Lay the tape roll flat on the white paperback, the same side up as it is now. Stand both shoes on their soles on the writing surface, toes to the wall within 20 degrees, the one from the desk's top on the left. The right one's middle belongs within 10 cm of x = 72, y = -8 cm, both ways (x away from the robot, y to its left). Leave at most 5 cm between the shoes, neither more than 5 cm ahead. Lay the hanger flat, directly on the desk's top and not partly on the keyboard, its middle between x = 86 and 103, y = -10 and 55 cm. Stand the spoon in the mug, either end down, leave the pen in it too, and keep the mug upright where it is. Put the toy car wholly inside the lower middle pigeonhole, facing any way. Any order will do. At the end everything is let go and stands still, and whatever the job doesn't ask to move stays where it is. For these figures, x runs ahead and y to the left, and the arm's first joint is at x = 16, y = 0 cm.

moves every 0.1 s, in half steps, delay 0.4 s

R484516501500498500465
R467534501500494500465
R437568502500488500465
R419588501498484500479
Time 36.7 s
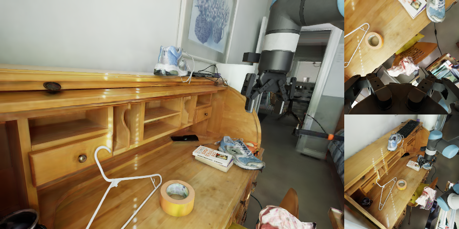C515 R565526363501600500598499518085

R405604499498482500493
R405606499498482500500
R403608499498482500500
R405608499498482498500
R405608497498482498500
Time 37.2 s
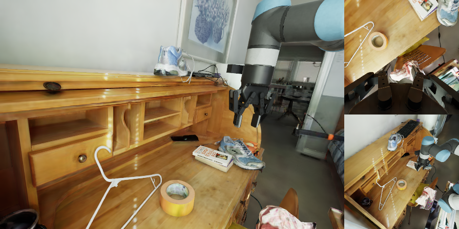C515 R553537364500600501597500526050

R405608499500482500500
R403606499498482500500
R403604501498482500500
R405604499498482498500
R407602501500484500500
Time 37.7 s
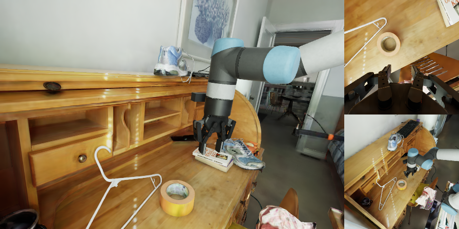C515 R531560365500600501592500539050

R425582500500486500500
R443562499500490500500
R472532498500494500500
R488516496
hold
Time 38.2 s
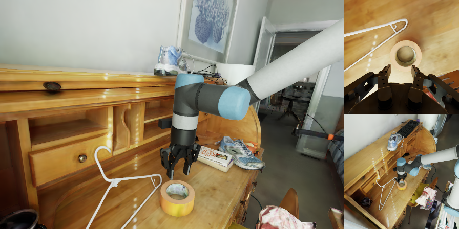C515 R509583366500600500586500551050

R503502496
R503502496
R503502496
R503502496
hold
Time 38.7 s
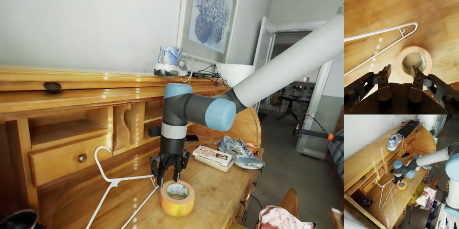C515 R504589366500600500584500554050

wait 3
R495520495
R490540488
R490570488
R493584491
R497576495
R498558498
R500530500498500498460
R502516500498500498460
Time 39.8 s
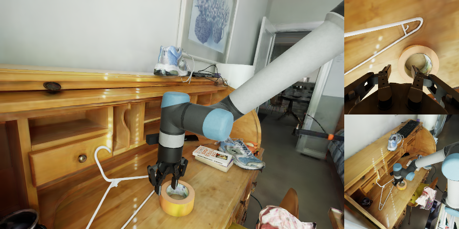C515 R502597364500600500584500554050

R500502500500500500460
R500498500500500500464
R500498502500500500478
R500498502500500500479
R497498504500502502479
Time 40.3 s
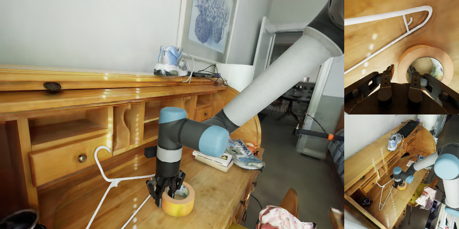C515 R502606364501600500584500554029

R498498502500502500479
hold
hold
hold
hold
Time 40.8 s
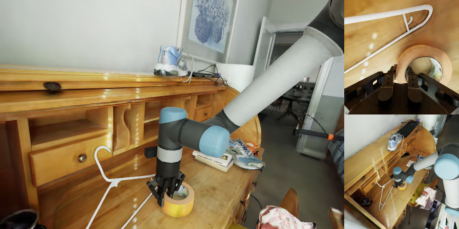C515 R502606363500600499584500554020

hold
R503476507
R506454511500498500490
R528426541500494502490
R548414568500490502490
R566410594502488500490
R570414596500486500490
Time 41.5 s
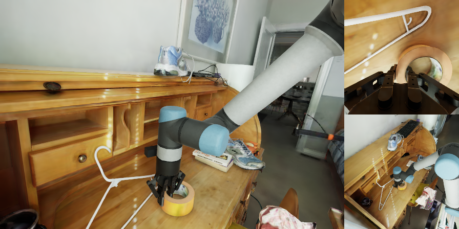C515 R503604364501600499584500554020

R573428603500484500490
R576436605500484500490
R580452610502484500490
R581460614502484500490
R583474616500484500490
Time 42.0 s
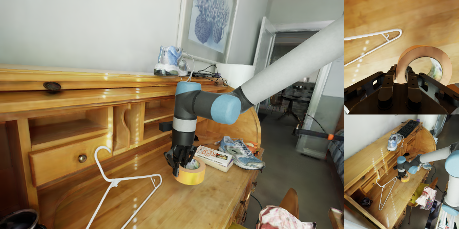C515 R514586380500600499579500561020

R581482614500484500490
R580500610500484500490
R578514608500484500490
R573530601500486500490
R571538598500486500490
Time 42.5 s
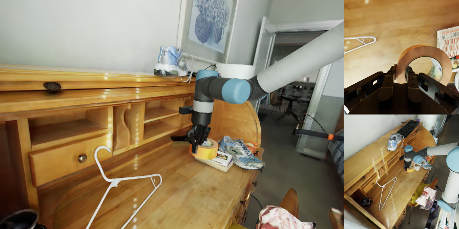C515 R533577405500600500571500570020

R563550587500488500490
R560556582500488500490
R535560550500492500490
R517560523
R500542502
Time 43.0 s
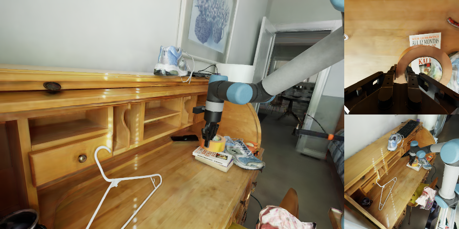C515 R549581428500600500562500578020

R500526500
R500510498500500500525
R500508498500500500525
R500504498500500500525
R500504498500500500519
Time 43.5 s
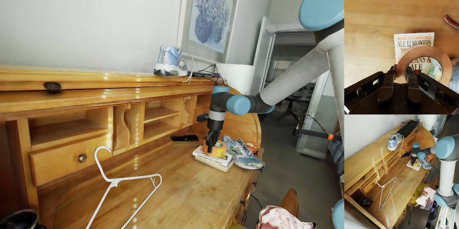C515 R555593437500600500559500581020

R500502498500500500507
hold
hold
hold
R502474500
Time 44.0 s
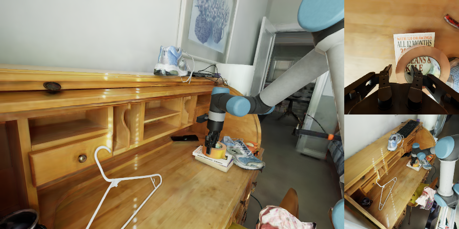C515 R555593437500600500559500581046

R502446500
R528414525500510500539
R553402547500518500539
R591422579500528500539
R609450592500532500528
R623486603502538500516
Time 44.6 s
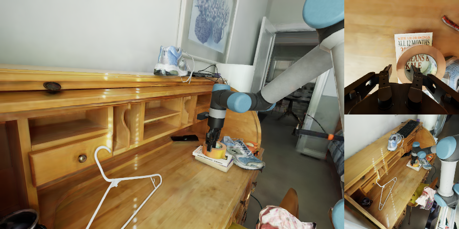C515 R556588437500600500559500580046

R623500603502538500505
R600508585500532500500
R578506567500524500500
R539504533500512500500
R518502515
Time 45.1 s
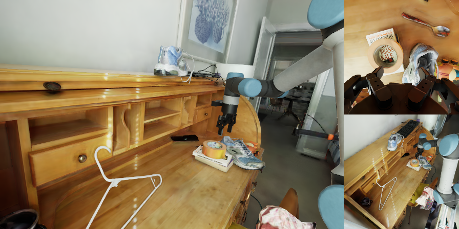C515 R577576455500600500576500565085

hold
hold
hold
hold
R504518503500492500500
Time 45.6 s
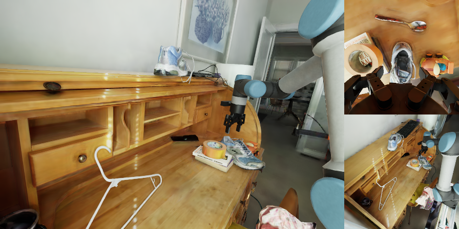C515 R590577465500600500584500554085

R507536505500482500500
R510564504500482500500
R508580501500486500500
R504574499
R502558498
R500534498
R500522498
R500510498498500500460
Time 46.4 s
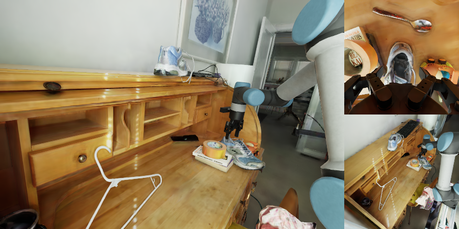C515 R591588466500600500579500562085

R500506498498500500460
R500502498500500500460
R502498498500500500460
R502498498500500500460
R502498498500500500460
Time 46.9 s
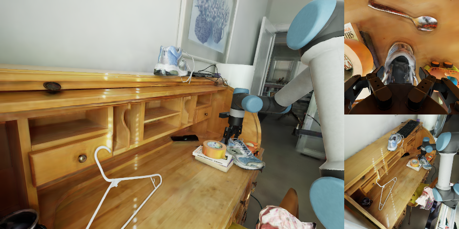C515 R591594466500600500578500563078

hold
hold
hold
hold
hold
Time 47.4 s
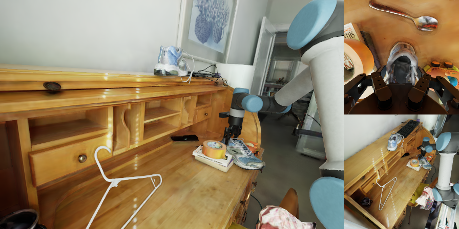C515 R591594466500600500578500563071

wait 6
R502474498
R502446498
R496398485500474498490
R490368474500448498490
R477354452503410496490
R469362440503390496490
R457390426503376496490
R452410419501376496490
R443442412501378496490
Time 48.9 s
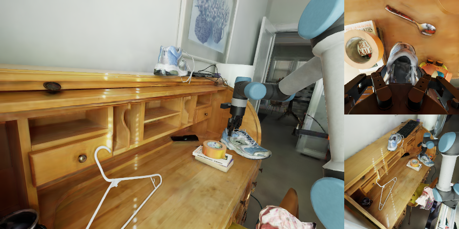C515 R590576462501600499563500577071

R438456407499378496490
R434476404499378496490
R434480403498376498490
R433494402498376498490
R432500404498376498490
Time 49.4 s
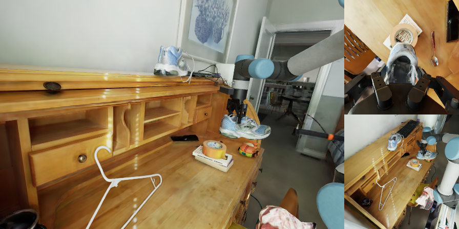C515 R580556445503600502475499597071

R430516406499378496490
R432522408499378496490
R430550418498382498490
R433570427496384497490
R438598444496396497490
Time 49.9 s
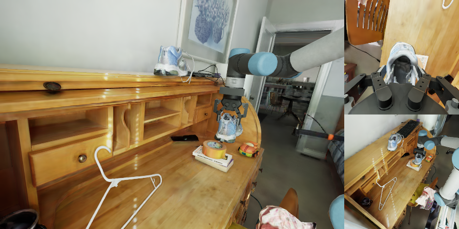C515 R565554424503600503406502533071

R442610454496406497490
R451618466496418499490
R454618468496424499490
R473600481498454500490
R487582490500480498490
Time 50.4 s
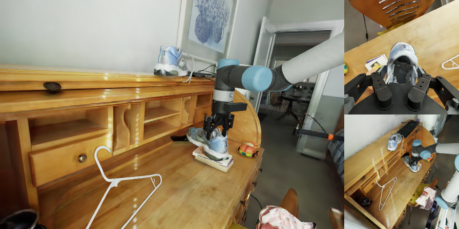C515 R550568408503600503415504447071

R499546496
R499526496
R500508498500500500514
R500506498500500500514
R501502496500500500514
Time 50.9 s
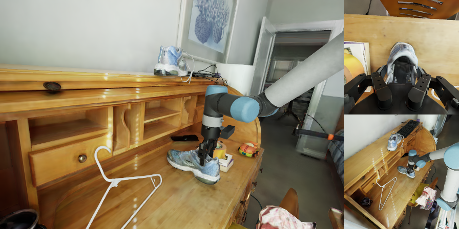C515 R543591404502600502443503418071

R501502496500500500510
hold
hold
hold
hold
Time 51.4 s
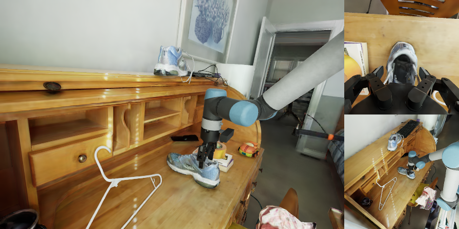C515 R543593404503600502443503418085

hold
R498476500
R498452500
R485414492495514503460
R474394484491530505460
R446382467484562510460
R428384454478584513470
R414396444473600516483
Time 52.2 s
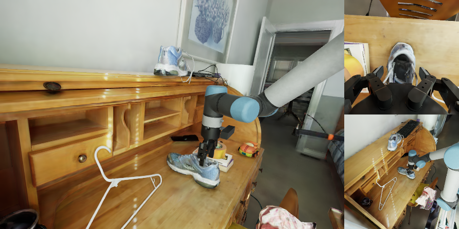C515 R543588403503600501442503418085

R412404441471602518495
R410428439471602518500
R407442437471602520500
R405464434471602520500
R405476434472602522500
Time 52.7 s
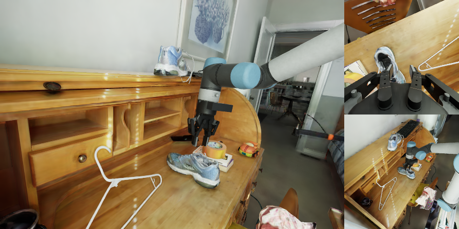C515 R529564393491599487408486463040

R405490432470600522500
R405494432472600522500
R406498430470600522500
R406502430470600522500
R405508432470600524500
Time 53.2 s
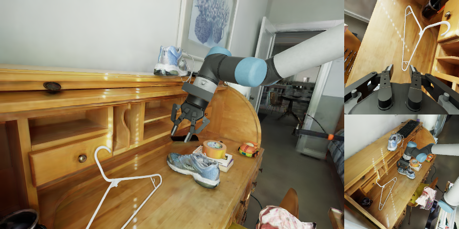C515 R508555379462591484415473545039

R405512432470600524500
R405516432470600522500
R405518432470600522500
R423514447477580517500
R443508461484560514500
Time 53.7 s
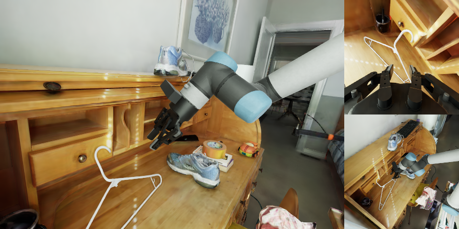C515 R486555363440580504479479596039

R471504481491530507500
R485500492495512503500
hold
R497498504
R499498504
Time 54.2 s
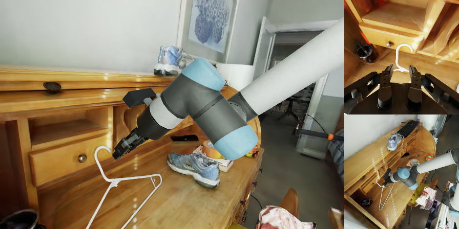C515 R469558351440575529542499591039

R499498504
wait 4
R482518499500496498500
R466538499500492498500
R444562505500492498500
R440574511498492500500
R446566512
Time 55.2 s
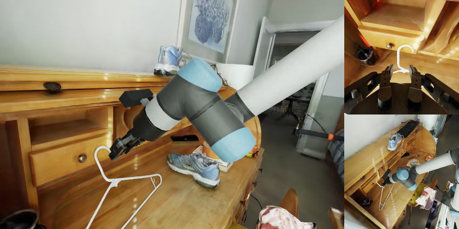C515 R468558351440575529544500590039

R460550510
R481524505500500500460
R491512503500500500460
R498504498500500500461
R498502498500500500475
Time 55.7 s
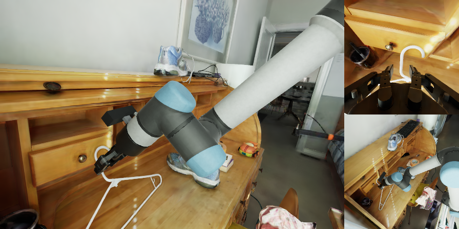C515 R457571353440575526540501592039

R500502498500500500488
R500502498500500498492
R500502498500500498492
R500502498500500500492
hold
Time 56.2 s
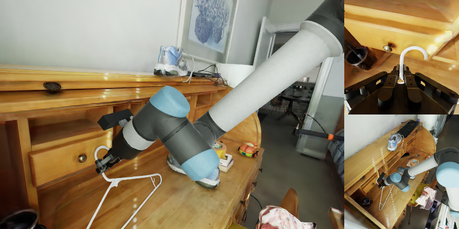C515 R455573354440575526540501592008

hold
hold
hold
R516490488
R534478479
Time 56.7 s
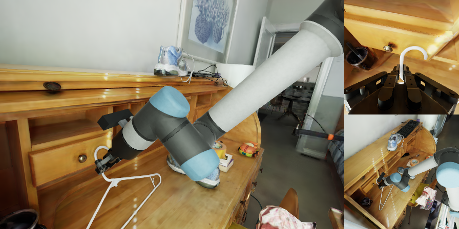C515 R455573353439575526540500592008

R555446458505494495492
R563422447507486491492
R569396434512478486493
R570390430513474484493
R570384426515472482493
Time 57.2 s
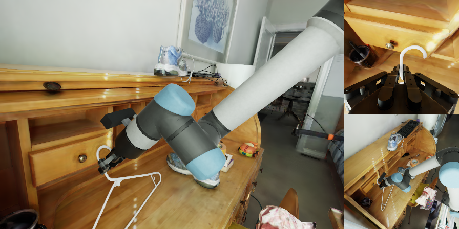C515 R459571351440576526539500592008

R568384428515472480493
R564380429520468479493
R560376431522462479493
R551370435524454475493
R543366436526450474493
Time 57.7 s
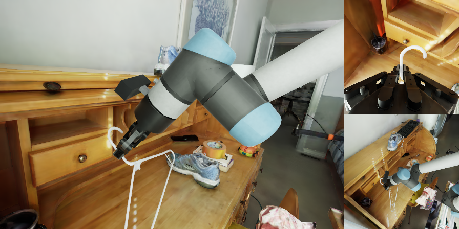C515 R474548337445580523522488597008

R527360444533438469493
R518358448538428467493
R493368468540412464493
R474382484540404464493
R448404506540398464493
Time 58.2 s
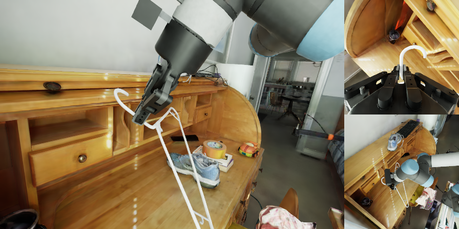C515 R486521322455587521485469594008

R439416517538398464493
R429436537536396465493
R425446553534394465493
R418474582531396469493
R413490600527400470493
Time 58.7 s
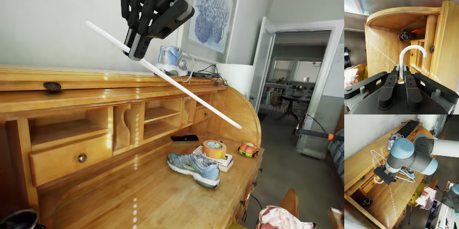C515 R482494318466592521421460547007

R417518616520414475493
R422528619516424478493
R428540622511434482493
R430540623511438482493
R444534598508452485493
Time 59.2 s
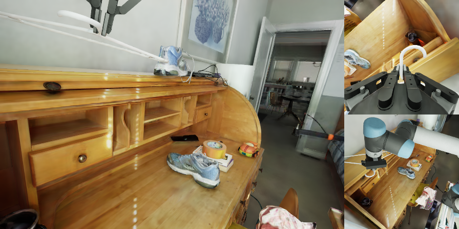C515 R464487334473594519408482464007

R457526576508464489493
R480512537503482494493
R491506517500492498493
hold
hold
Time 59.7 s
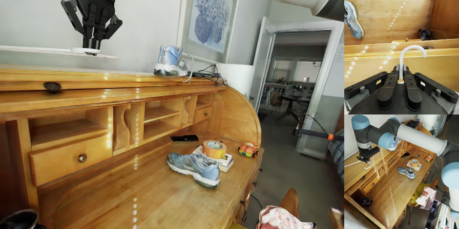C515 R448495359479596516435498424007

R502496502
R502496502
hold
hold
hold
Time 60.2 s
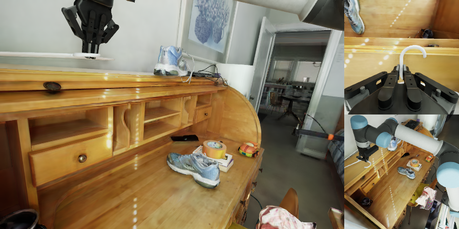C515 R446497362479597516439500421007

R500504500495498503493
R498512498489496506493
R498522498485496508493
R500524498487496506493
R502520500493498503493
R502514500
R500506500500500500524
R500504498500500500524
R500500498500500500524
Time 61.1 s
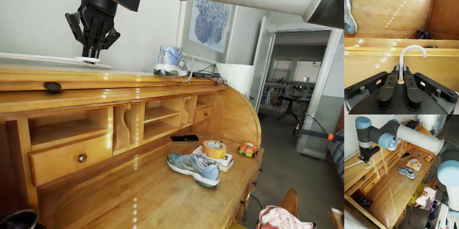C515 R446500362475597507441491420007

R500502498500500500515
hold
hold
hold
hold
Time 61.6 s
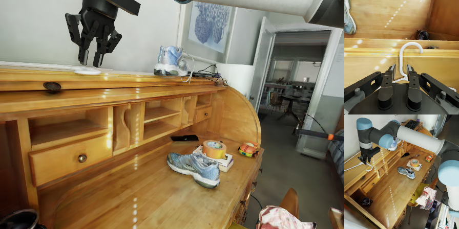C515 R446502362475597507442490419029

R508474499
R516446499500502500500
R543414523500520498540
R565400549503536496540
R587398579503552494540
R591402587503558492540
R597418601503566492531
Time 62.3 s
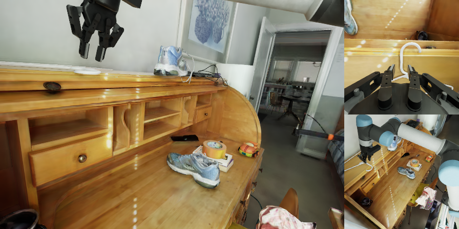C515 R448496362475597507440491420031

R601428605505570493519
R603460614505574495508
R605474618505578495500
R606502624503580496500
R604510624505580497500
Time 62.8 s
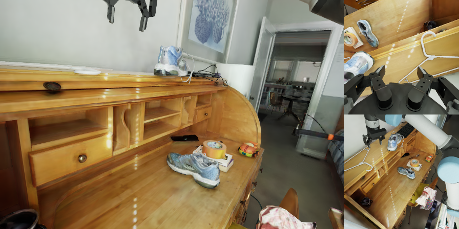C515 R467475380486597518412496452081

R585520603504564499500
R564514579504550499500
R534508540500526498500
R515504519500512498500
hold
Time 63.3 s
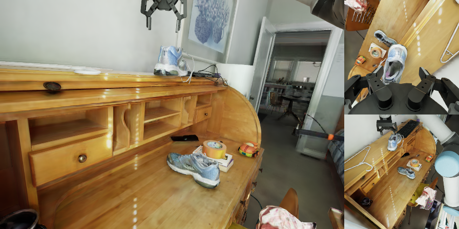C515 R491472406502597525401499510085

R500504502
hold
hold
R491518491500502500500
R483534479500504500500
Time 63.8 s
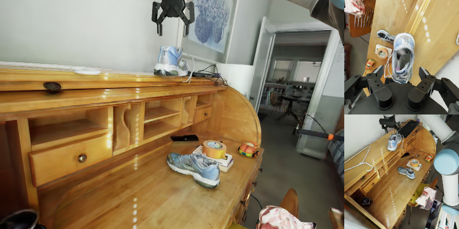C515 R497473413507596525404500527085

R488564488
R497578506
R505576517
R506558515
R505534509
R503520505
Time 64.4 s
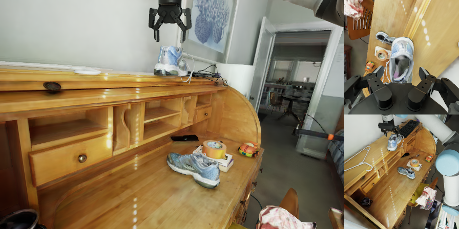C515 R495481412508597525404500528085

R502504502500500502460
R502502500500500500460
R502496500500500500460
R502496500500500500460
R502496500500500500460
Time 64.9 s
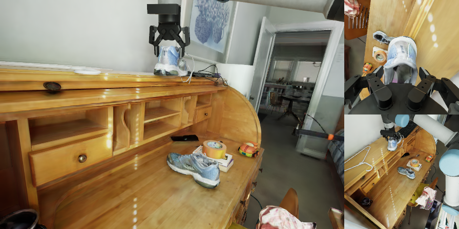C515 R495492414508597525404500528084

R502498500500500500460
R502498502500500500460
hold
hold
hold
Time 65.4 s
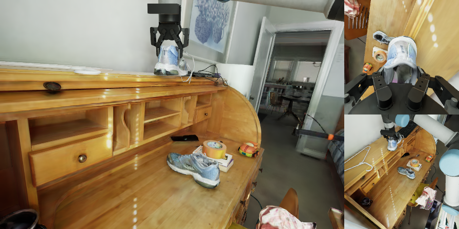C515 R496491414507597525404500528068

hold
R502474498
R505448497
R540444466500492500490
R573462437500484500490
R604492409500476500490
R608510406500476500490
R608542406500472500490
R602556409500470500490
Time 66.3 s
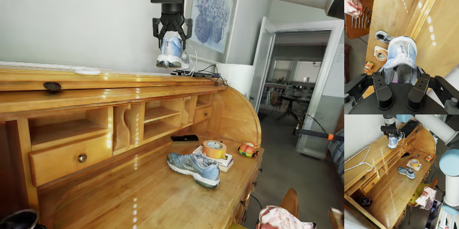C515 R500484411507597525403500526068

R588584419500466500490
R577600425500464500490
R558624438500460502490
R545630446500460502490
R527642460500458500490
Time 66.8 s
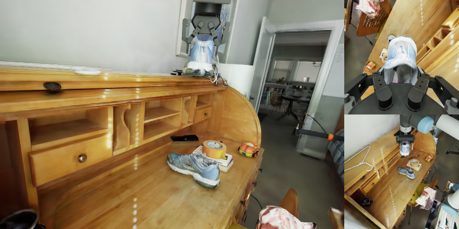C515 R523490390502597526400501504068

R513644468500456500490
R497650479500454500490
R488650486500454502490
R481648491500458500490
R479646495498458500490
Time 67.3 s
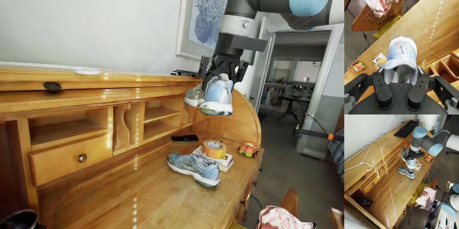C515 R534519377493597525404500473068

R476642500498462500490
R473638502500464500490
R471632505500468500490
R468630507500470500490
R468628507500474500490
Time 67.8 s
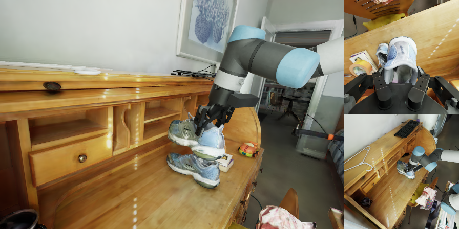C515 R531552375485597521419500442068

R473626506500476500490
R484604501500484500490
R494582497498492500490
R501548496
R503528496
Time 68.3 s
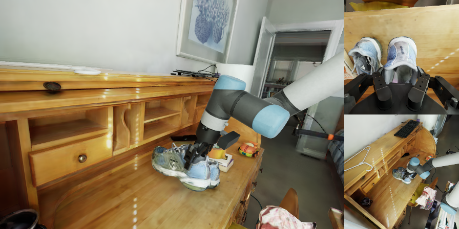C515 R524581377480596517435500424068

R501510496500500500517
R503506496500500500517
R501504496500500500517
R503504496498500500514
R503504496
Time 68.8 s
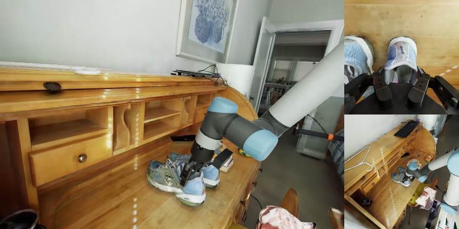C515 R522594378479596516439500421068

R503504496
hold
hold
R505478495
R512452490
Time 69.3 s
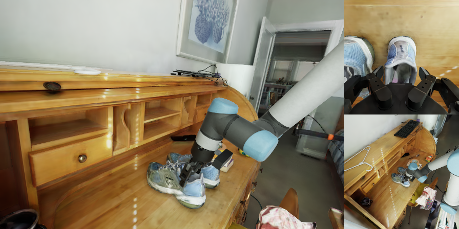C515 R522595378479596516439499421084

R531416499500510498487
R545398511498518498487
R567388539496536497487
R578390557494546499500
R593402578494556497500
R596412582492556497500
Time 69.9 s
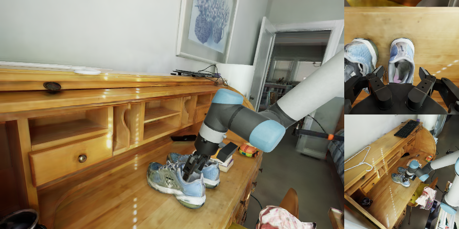C515 R526585377480597516436500423079

R602438595492556497500
R605458602492556499500
R608488608494552501500
R606502610494550501500
R604514612494548501500
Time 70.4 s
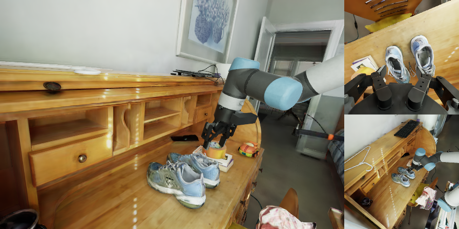C515 R545564391489598516412498452071

R604516612494548501500
R606520612494546501500
R604522612494546501500
R602524611494544501500
R602526609494546501500
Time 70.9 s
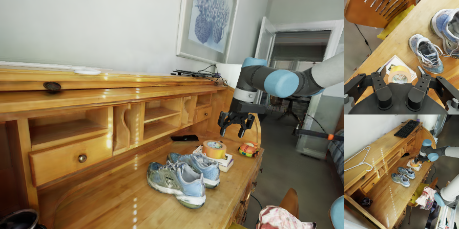C515 R569563414495599514401497490071

R604530610492544501500
R602532611492544501500
R602534611494544501500
R600536609494544501500
R602538607494544501500
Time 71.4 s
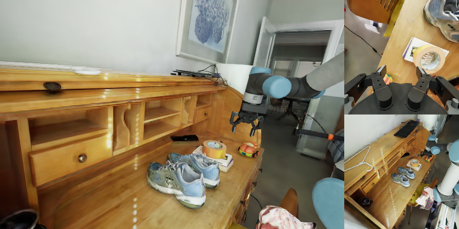C515 R592569439499600510403496526071

R602538609494542501500
R600538607494542501500
R600540609494542501500
R582532586494534501500
R564526567496526501500
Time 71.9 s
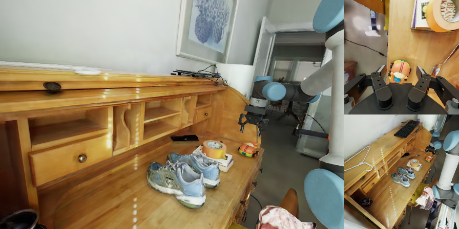C515 R614577464500600504418498557071

R531512531498512502500
R516506517
hold
hold
hold
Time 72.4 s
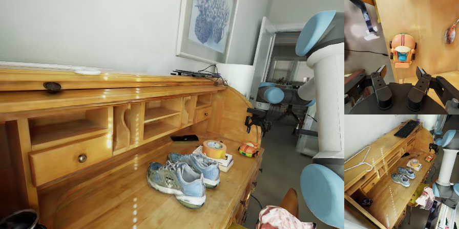C515 R632584483500600500435500576071

hold
R502526502
R501556506500498500500
R499574504
R500574502
R498548498
R498528500
R498508498500500500460
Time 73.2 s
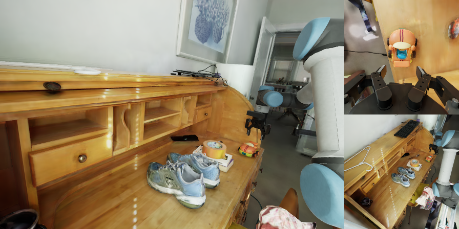C515 R634590485500600500436500577071

R498508498500500500460
R498502498500498500460
R498496500500498500460
R498498498500500500460
R498498500500500500460
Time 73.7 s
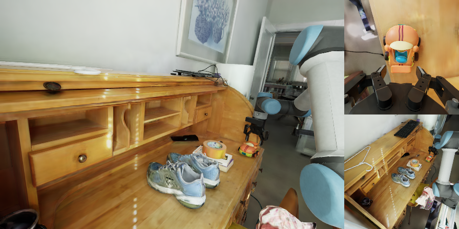C515 R634598485500600500436500576064

R498498500500500500460
hold
hold
hold
hold
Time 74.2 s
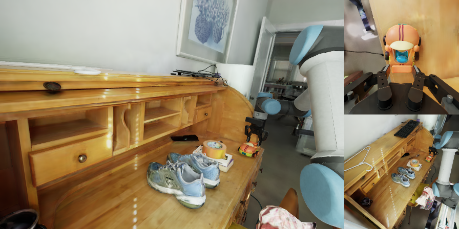C515 R634598485500600500435500576053

R494486497500514500490
R490474496500526500490
R481476491500564500490
R472486485500592498490
R466494482500614498490
R464494484500614500490
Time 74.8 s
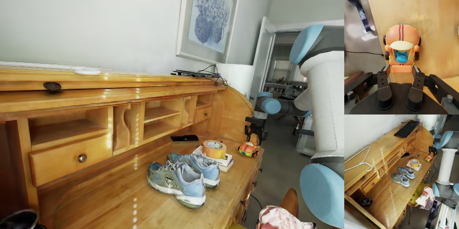C515 R633597485500600500439500579053

R466496484500614500490
R464496482500614500490
R464498482500614498490
R464498484502612500490
R474506488502588500490
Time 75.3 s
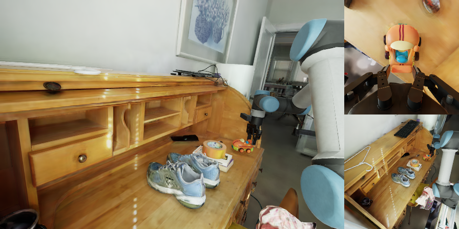C515 R627595482500600499509501600053

R481512491502562500490
R490514496500526498490
R494512497500510500490
R498510500500498500521
R498506500500500500521
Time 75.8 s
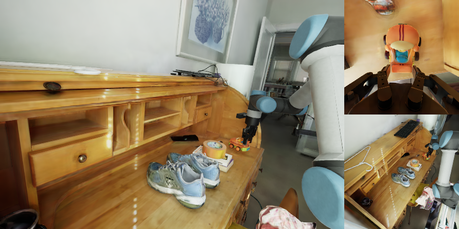C515 R620596478500600500579500561053

R500504500500500500521
R500502500500500500516
R500502500511500508505
R500502500522500514500
R500502502542500527500
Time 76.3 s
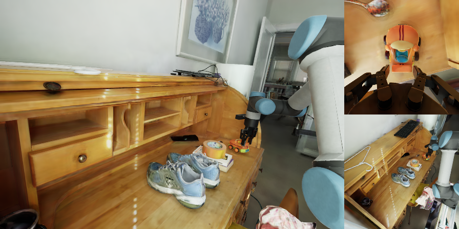C515 R619598478500600500584500554063

R500502502555500535500
R502502502564500543500
R502500502566500543500
R502500502566500543500
R500502498566500543500
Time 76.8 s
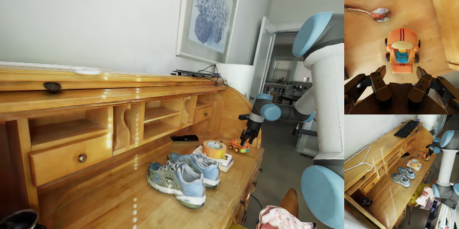C515 R619599478489598517584500554073

R503502496564500543500
R503504496564500543500
R503504496551500534500
R501506496538500526500
R502504498518502513500
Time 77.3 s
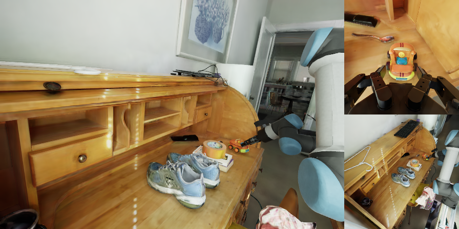C515 R618598479460567562584500555073

R502510500507502505500
R504508501500500500460
R502506500500500500460
R502502500500500500460
R502502500500500500460
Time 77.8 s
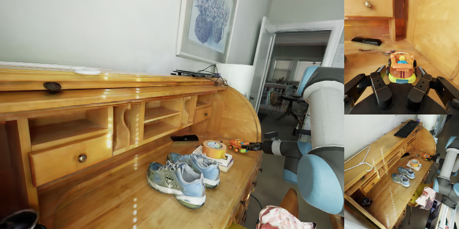C515 R618599478449534579584500554073

R500502500500500500460
R500502500500500500460
R500502500498500500460
hold
hold
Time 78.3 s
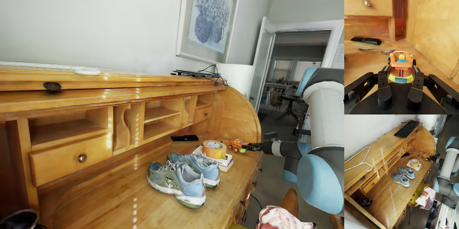C515 R619600478449534579584500554051

hold
hold
R496476497
R493452495
R459420475498492500490
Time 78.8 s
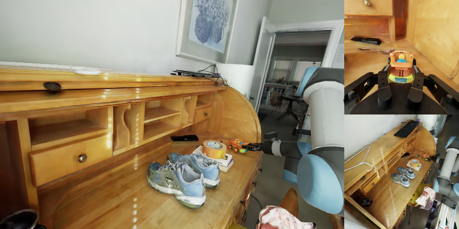C515 R619600478449535579584500555051

R430408458496486499490
R402402444496480499490
R398406441496482499490
R391416434496482499490
R388424428496484497490
R385440423500484498490
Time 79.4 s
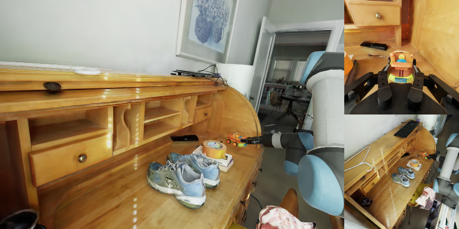C515 R611587473445536575581501559051

R383450421502486500490
R381460418502488500490
R380464416502490500490
R378468416504490501490
R378472414504490501490
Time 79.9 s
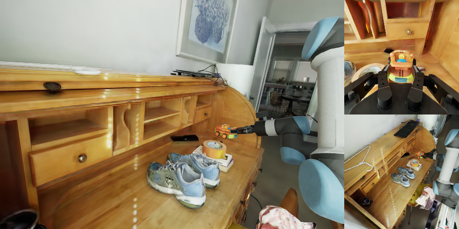C515 R586571458436539566573502569050

R378476414504490501490
R380478414504490501490
R378480414504490501490
R378482412506492501490
R378484412506492501490
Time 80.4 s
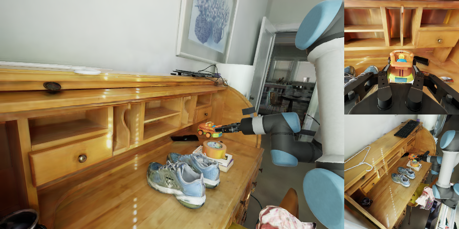C515 R559564439431538562567502574050

R380486412506492503490
R404488430504494503490
R425492448504496503490
R464494474
R483496489
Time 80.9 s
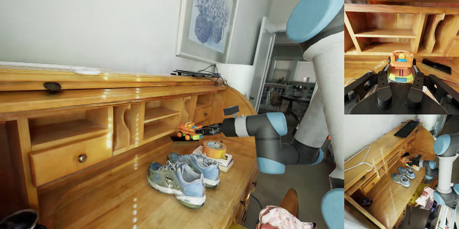C515 R532561419427536558562499578050

R500496500
R498496500
R498496500
hold
hold
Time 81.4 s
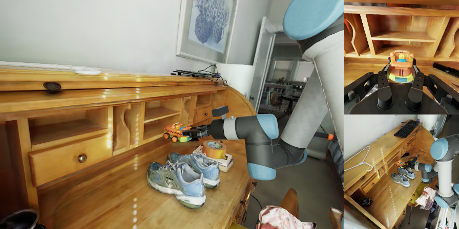C515 R520560411425534557560499580050

hold
R482496513498498498490
R463496527497498495490
R438496547
R426498555
R417500562
R418502560
R420504558
R424504555
R440504543
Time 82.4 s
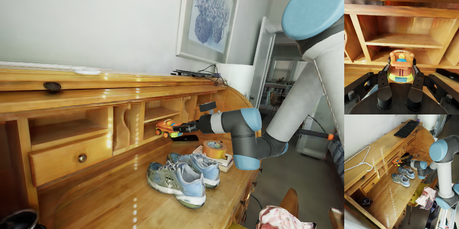C515 R509559419425536556559499580050

R455506531
R475506516
R484508510
R493506503500500500518
R496506501500500500518
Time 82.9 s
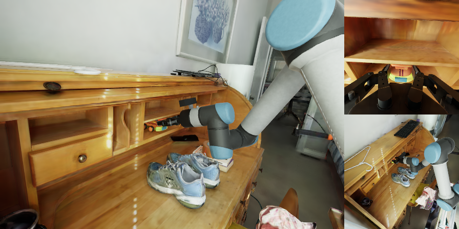C515 R493559432425536556559498580050

R498504500500500500518
R498504500498500498514
R498504500
hold
hold
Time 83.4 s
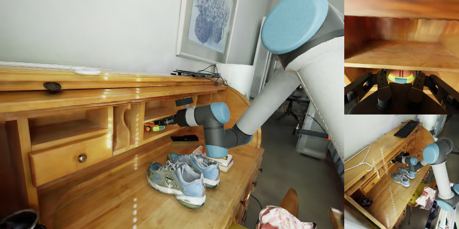C515 R490559433425535556559498580059

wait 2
R521498485
R543498470
R588500469491510503477
R617502480483520503477
R643508505471534505477
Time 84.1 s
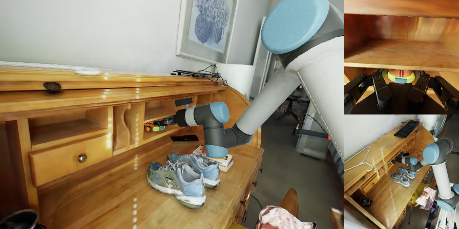C515 R490560433426537556559498580068

R648512522465540507491
R654518535460546508500
R655518533460546508500
R654522539458548508500
R651526544456550507500
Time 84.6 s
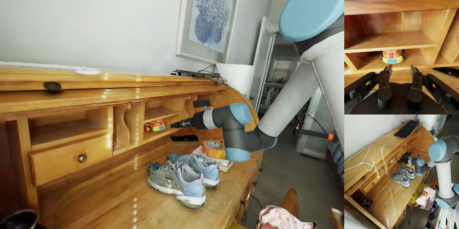C515 R512561429433542561570509571045

R645536555452554509500
R641540559450556510500
R630548571447562512500
R625550579445564514500
R604558598441570513500
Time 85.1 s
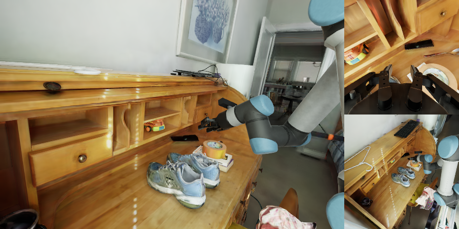C515 R546566439454560565589532534045

R588562607437574514500
R549566623435578512500
R524566627437580512500
R487564632440576511500
R467560628442572509500
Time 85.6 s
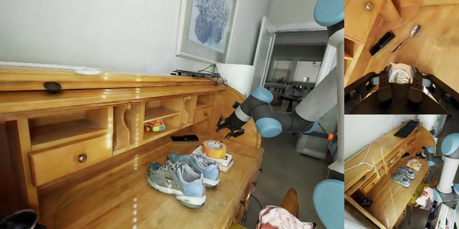C515 R573578457476583551586542472045

R461548603454556507500
R469538578465544507500
R486520536483522503500
R494510515494508501500
R501504496
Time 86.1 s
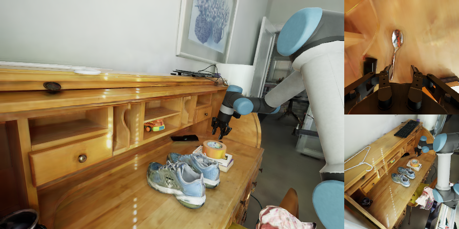C515 R574591486489598516548519414045

hold
hold
hold
R498532502
R495562505
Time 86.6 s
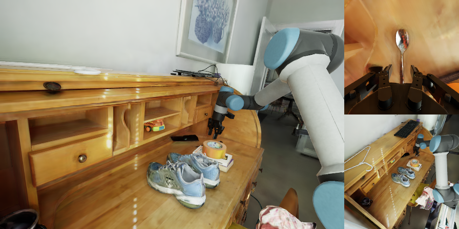C515 R571595493488599507535511407045

R493580505
R493574503
R496546501498500500460
R498524500498500500460
R500504500498500500460
R500504500500500500469
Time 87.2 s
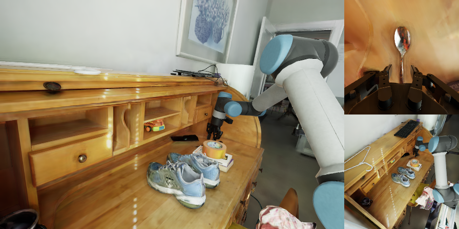C515 R570605494488599507535511407045

R500504500500500500483
R500506498500500500492
R500506498498500500492
R500504498498500500492
R500504498
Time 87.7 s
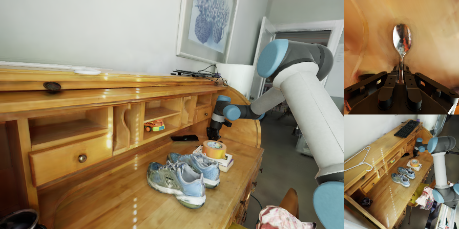C515 R570608494488599507535510407008

R501506496
R501504496
R501504496
R501504496
R501504496
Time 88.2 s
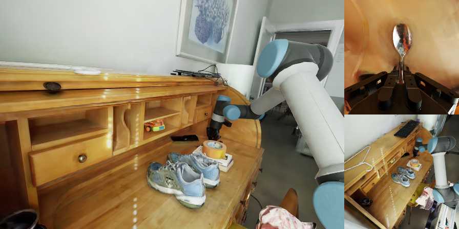C515 R570608494488599507536510407008

R501504496
R506480499
R514454502
R521414485504496501492
R523390469508490501492
R517382432516480501492
R510386410520472499492
R496398386527466498492
R484402384527464496492
R463418379529462495492
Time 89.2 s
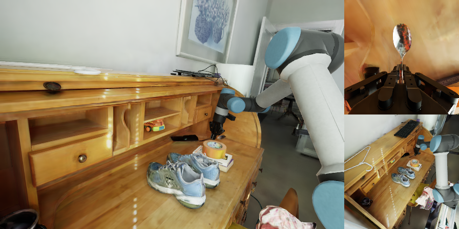C515 R572595490488599508539512409008

R449428376530460493492
R435442376532460493492
R428448377532460493492
R422456378533460493492
R418458378533458493492
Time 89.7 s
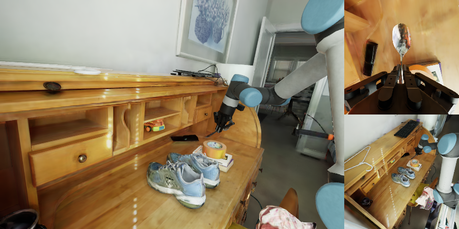C515 R569575464486596523562527427008

R414464379533458493492
R412466381533458495492
R407472382533460495492
R405474384533460497492
R401478387533460499492
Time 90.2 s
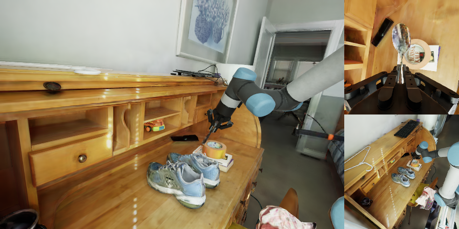C515 R552565436481589541583537458008

R398480389535458499492
R396484388534458501492
R394486388535458499492
R394488390532460501492
R392490392532460501492
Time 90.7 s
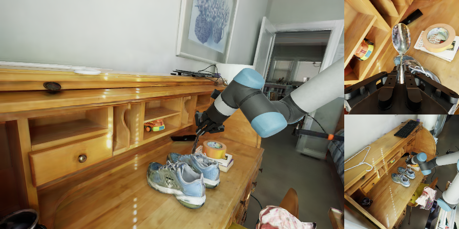C515 R530560409468577555591540497008

R391492394532460503492
R387492395532458505492
R385492397534458505492
R383492398532458505492
R383492398534458505492
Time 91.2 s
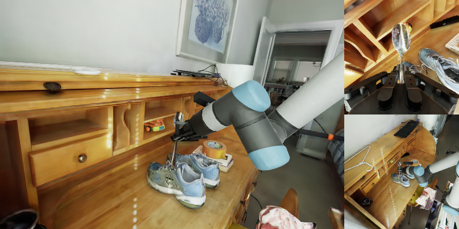C515 R506558384449562559586536536008

R382492400531458507492
R380494400531458507492
R380494402529460507492
R378496402531460509492
R378496404529462511492
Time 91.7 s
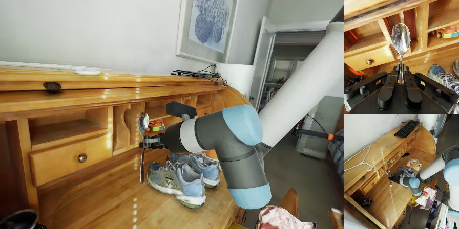C515 R480557360428545552567525570008

R376496403529462511492
R375494405527464510492
R375494407527464510492
R375494409525466510492
R398496427521472509492
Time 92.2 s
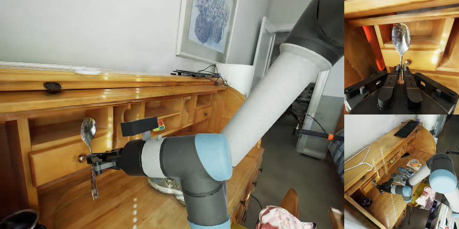C515 R453557338411530535540510591008

R422496445515480506492
R462498474508490503492
R482496489
hold
hold
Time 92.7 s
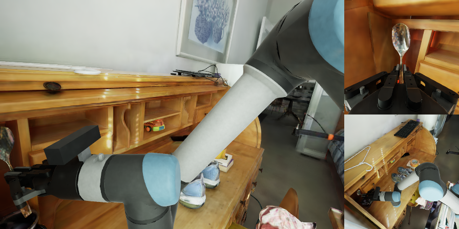C515 R427556319403518516515494599008

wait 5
R504520501
R506542499
R511568492504500499492
R514578486
R509576481511500494492
R503568482516500488492
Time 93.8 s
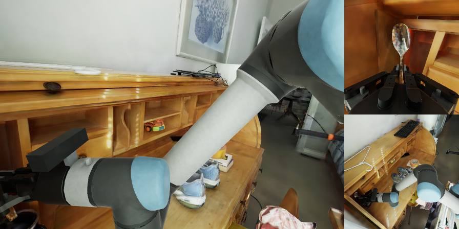C515 R424558316402517513512491599008

R495558483523500485492
R492552485525500484492
R492534489516500490492
R495518493507500495492
R498506498500500500520
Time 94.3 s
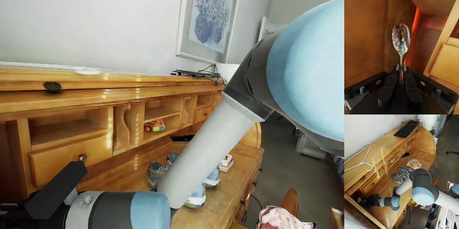C515 R425574313403521515512483598008

R500504498500500500520
R500502498500500500520
R500500498500500500511
hold
hold
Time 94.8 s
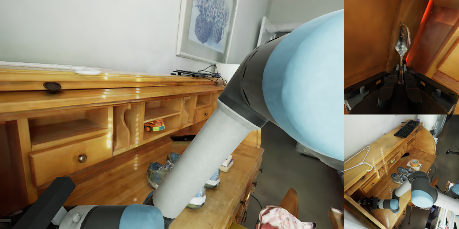C515 R424580312405525517510474596012

R523492494
R548486491
R579476488
R591470488
R610450497500500502540
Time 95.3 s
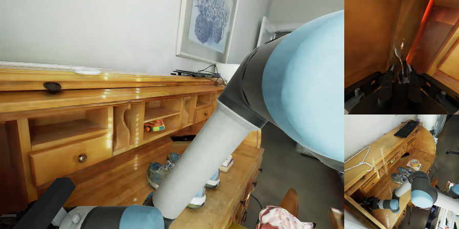C515 R424580311405525517510474596027

R620436507500500502540
R603436512500500502540
R581450513500500500540
R541472509500500500535
R519484507500502500524
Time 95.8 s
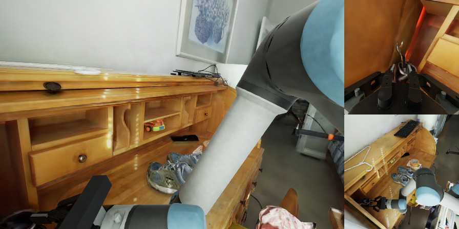C515 R443574309405525517510474596033

R502494502500502502512
R502494502
R500496502
hold
hold
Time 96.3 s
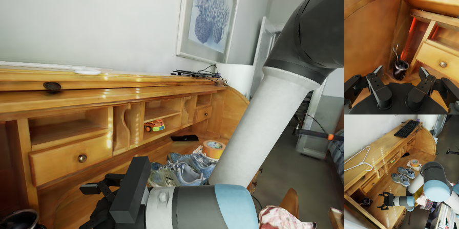C515 R456567311405525517510474596084

hold
hold
hold
hold
hold
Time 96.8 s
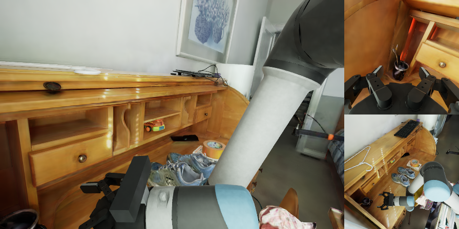C515 R456566311405525517511474596085

hold
hold
hold
hold
hold
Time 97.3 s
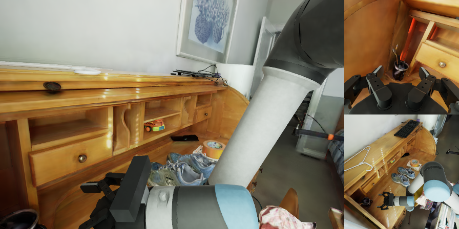C515 R456566311405525517511474596085

hold
hold
hold
hold
hold
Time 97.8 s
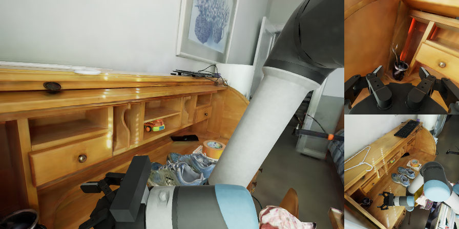C515 R456566311405525517511474596085

done
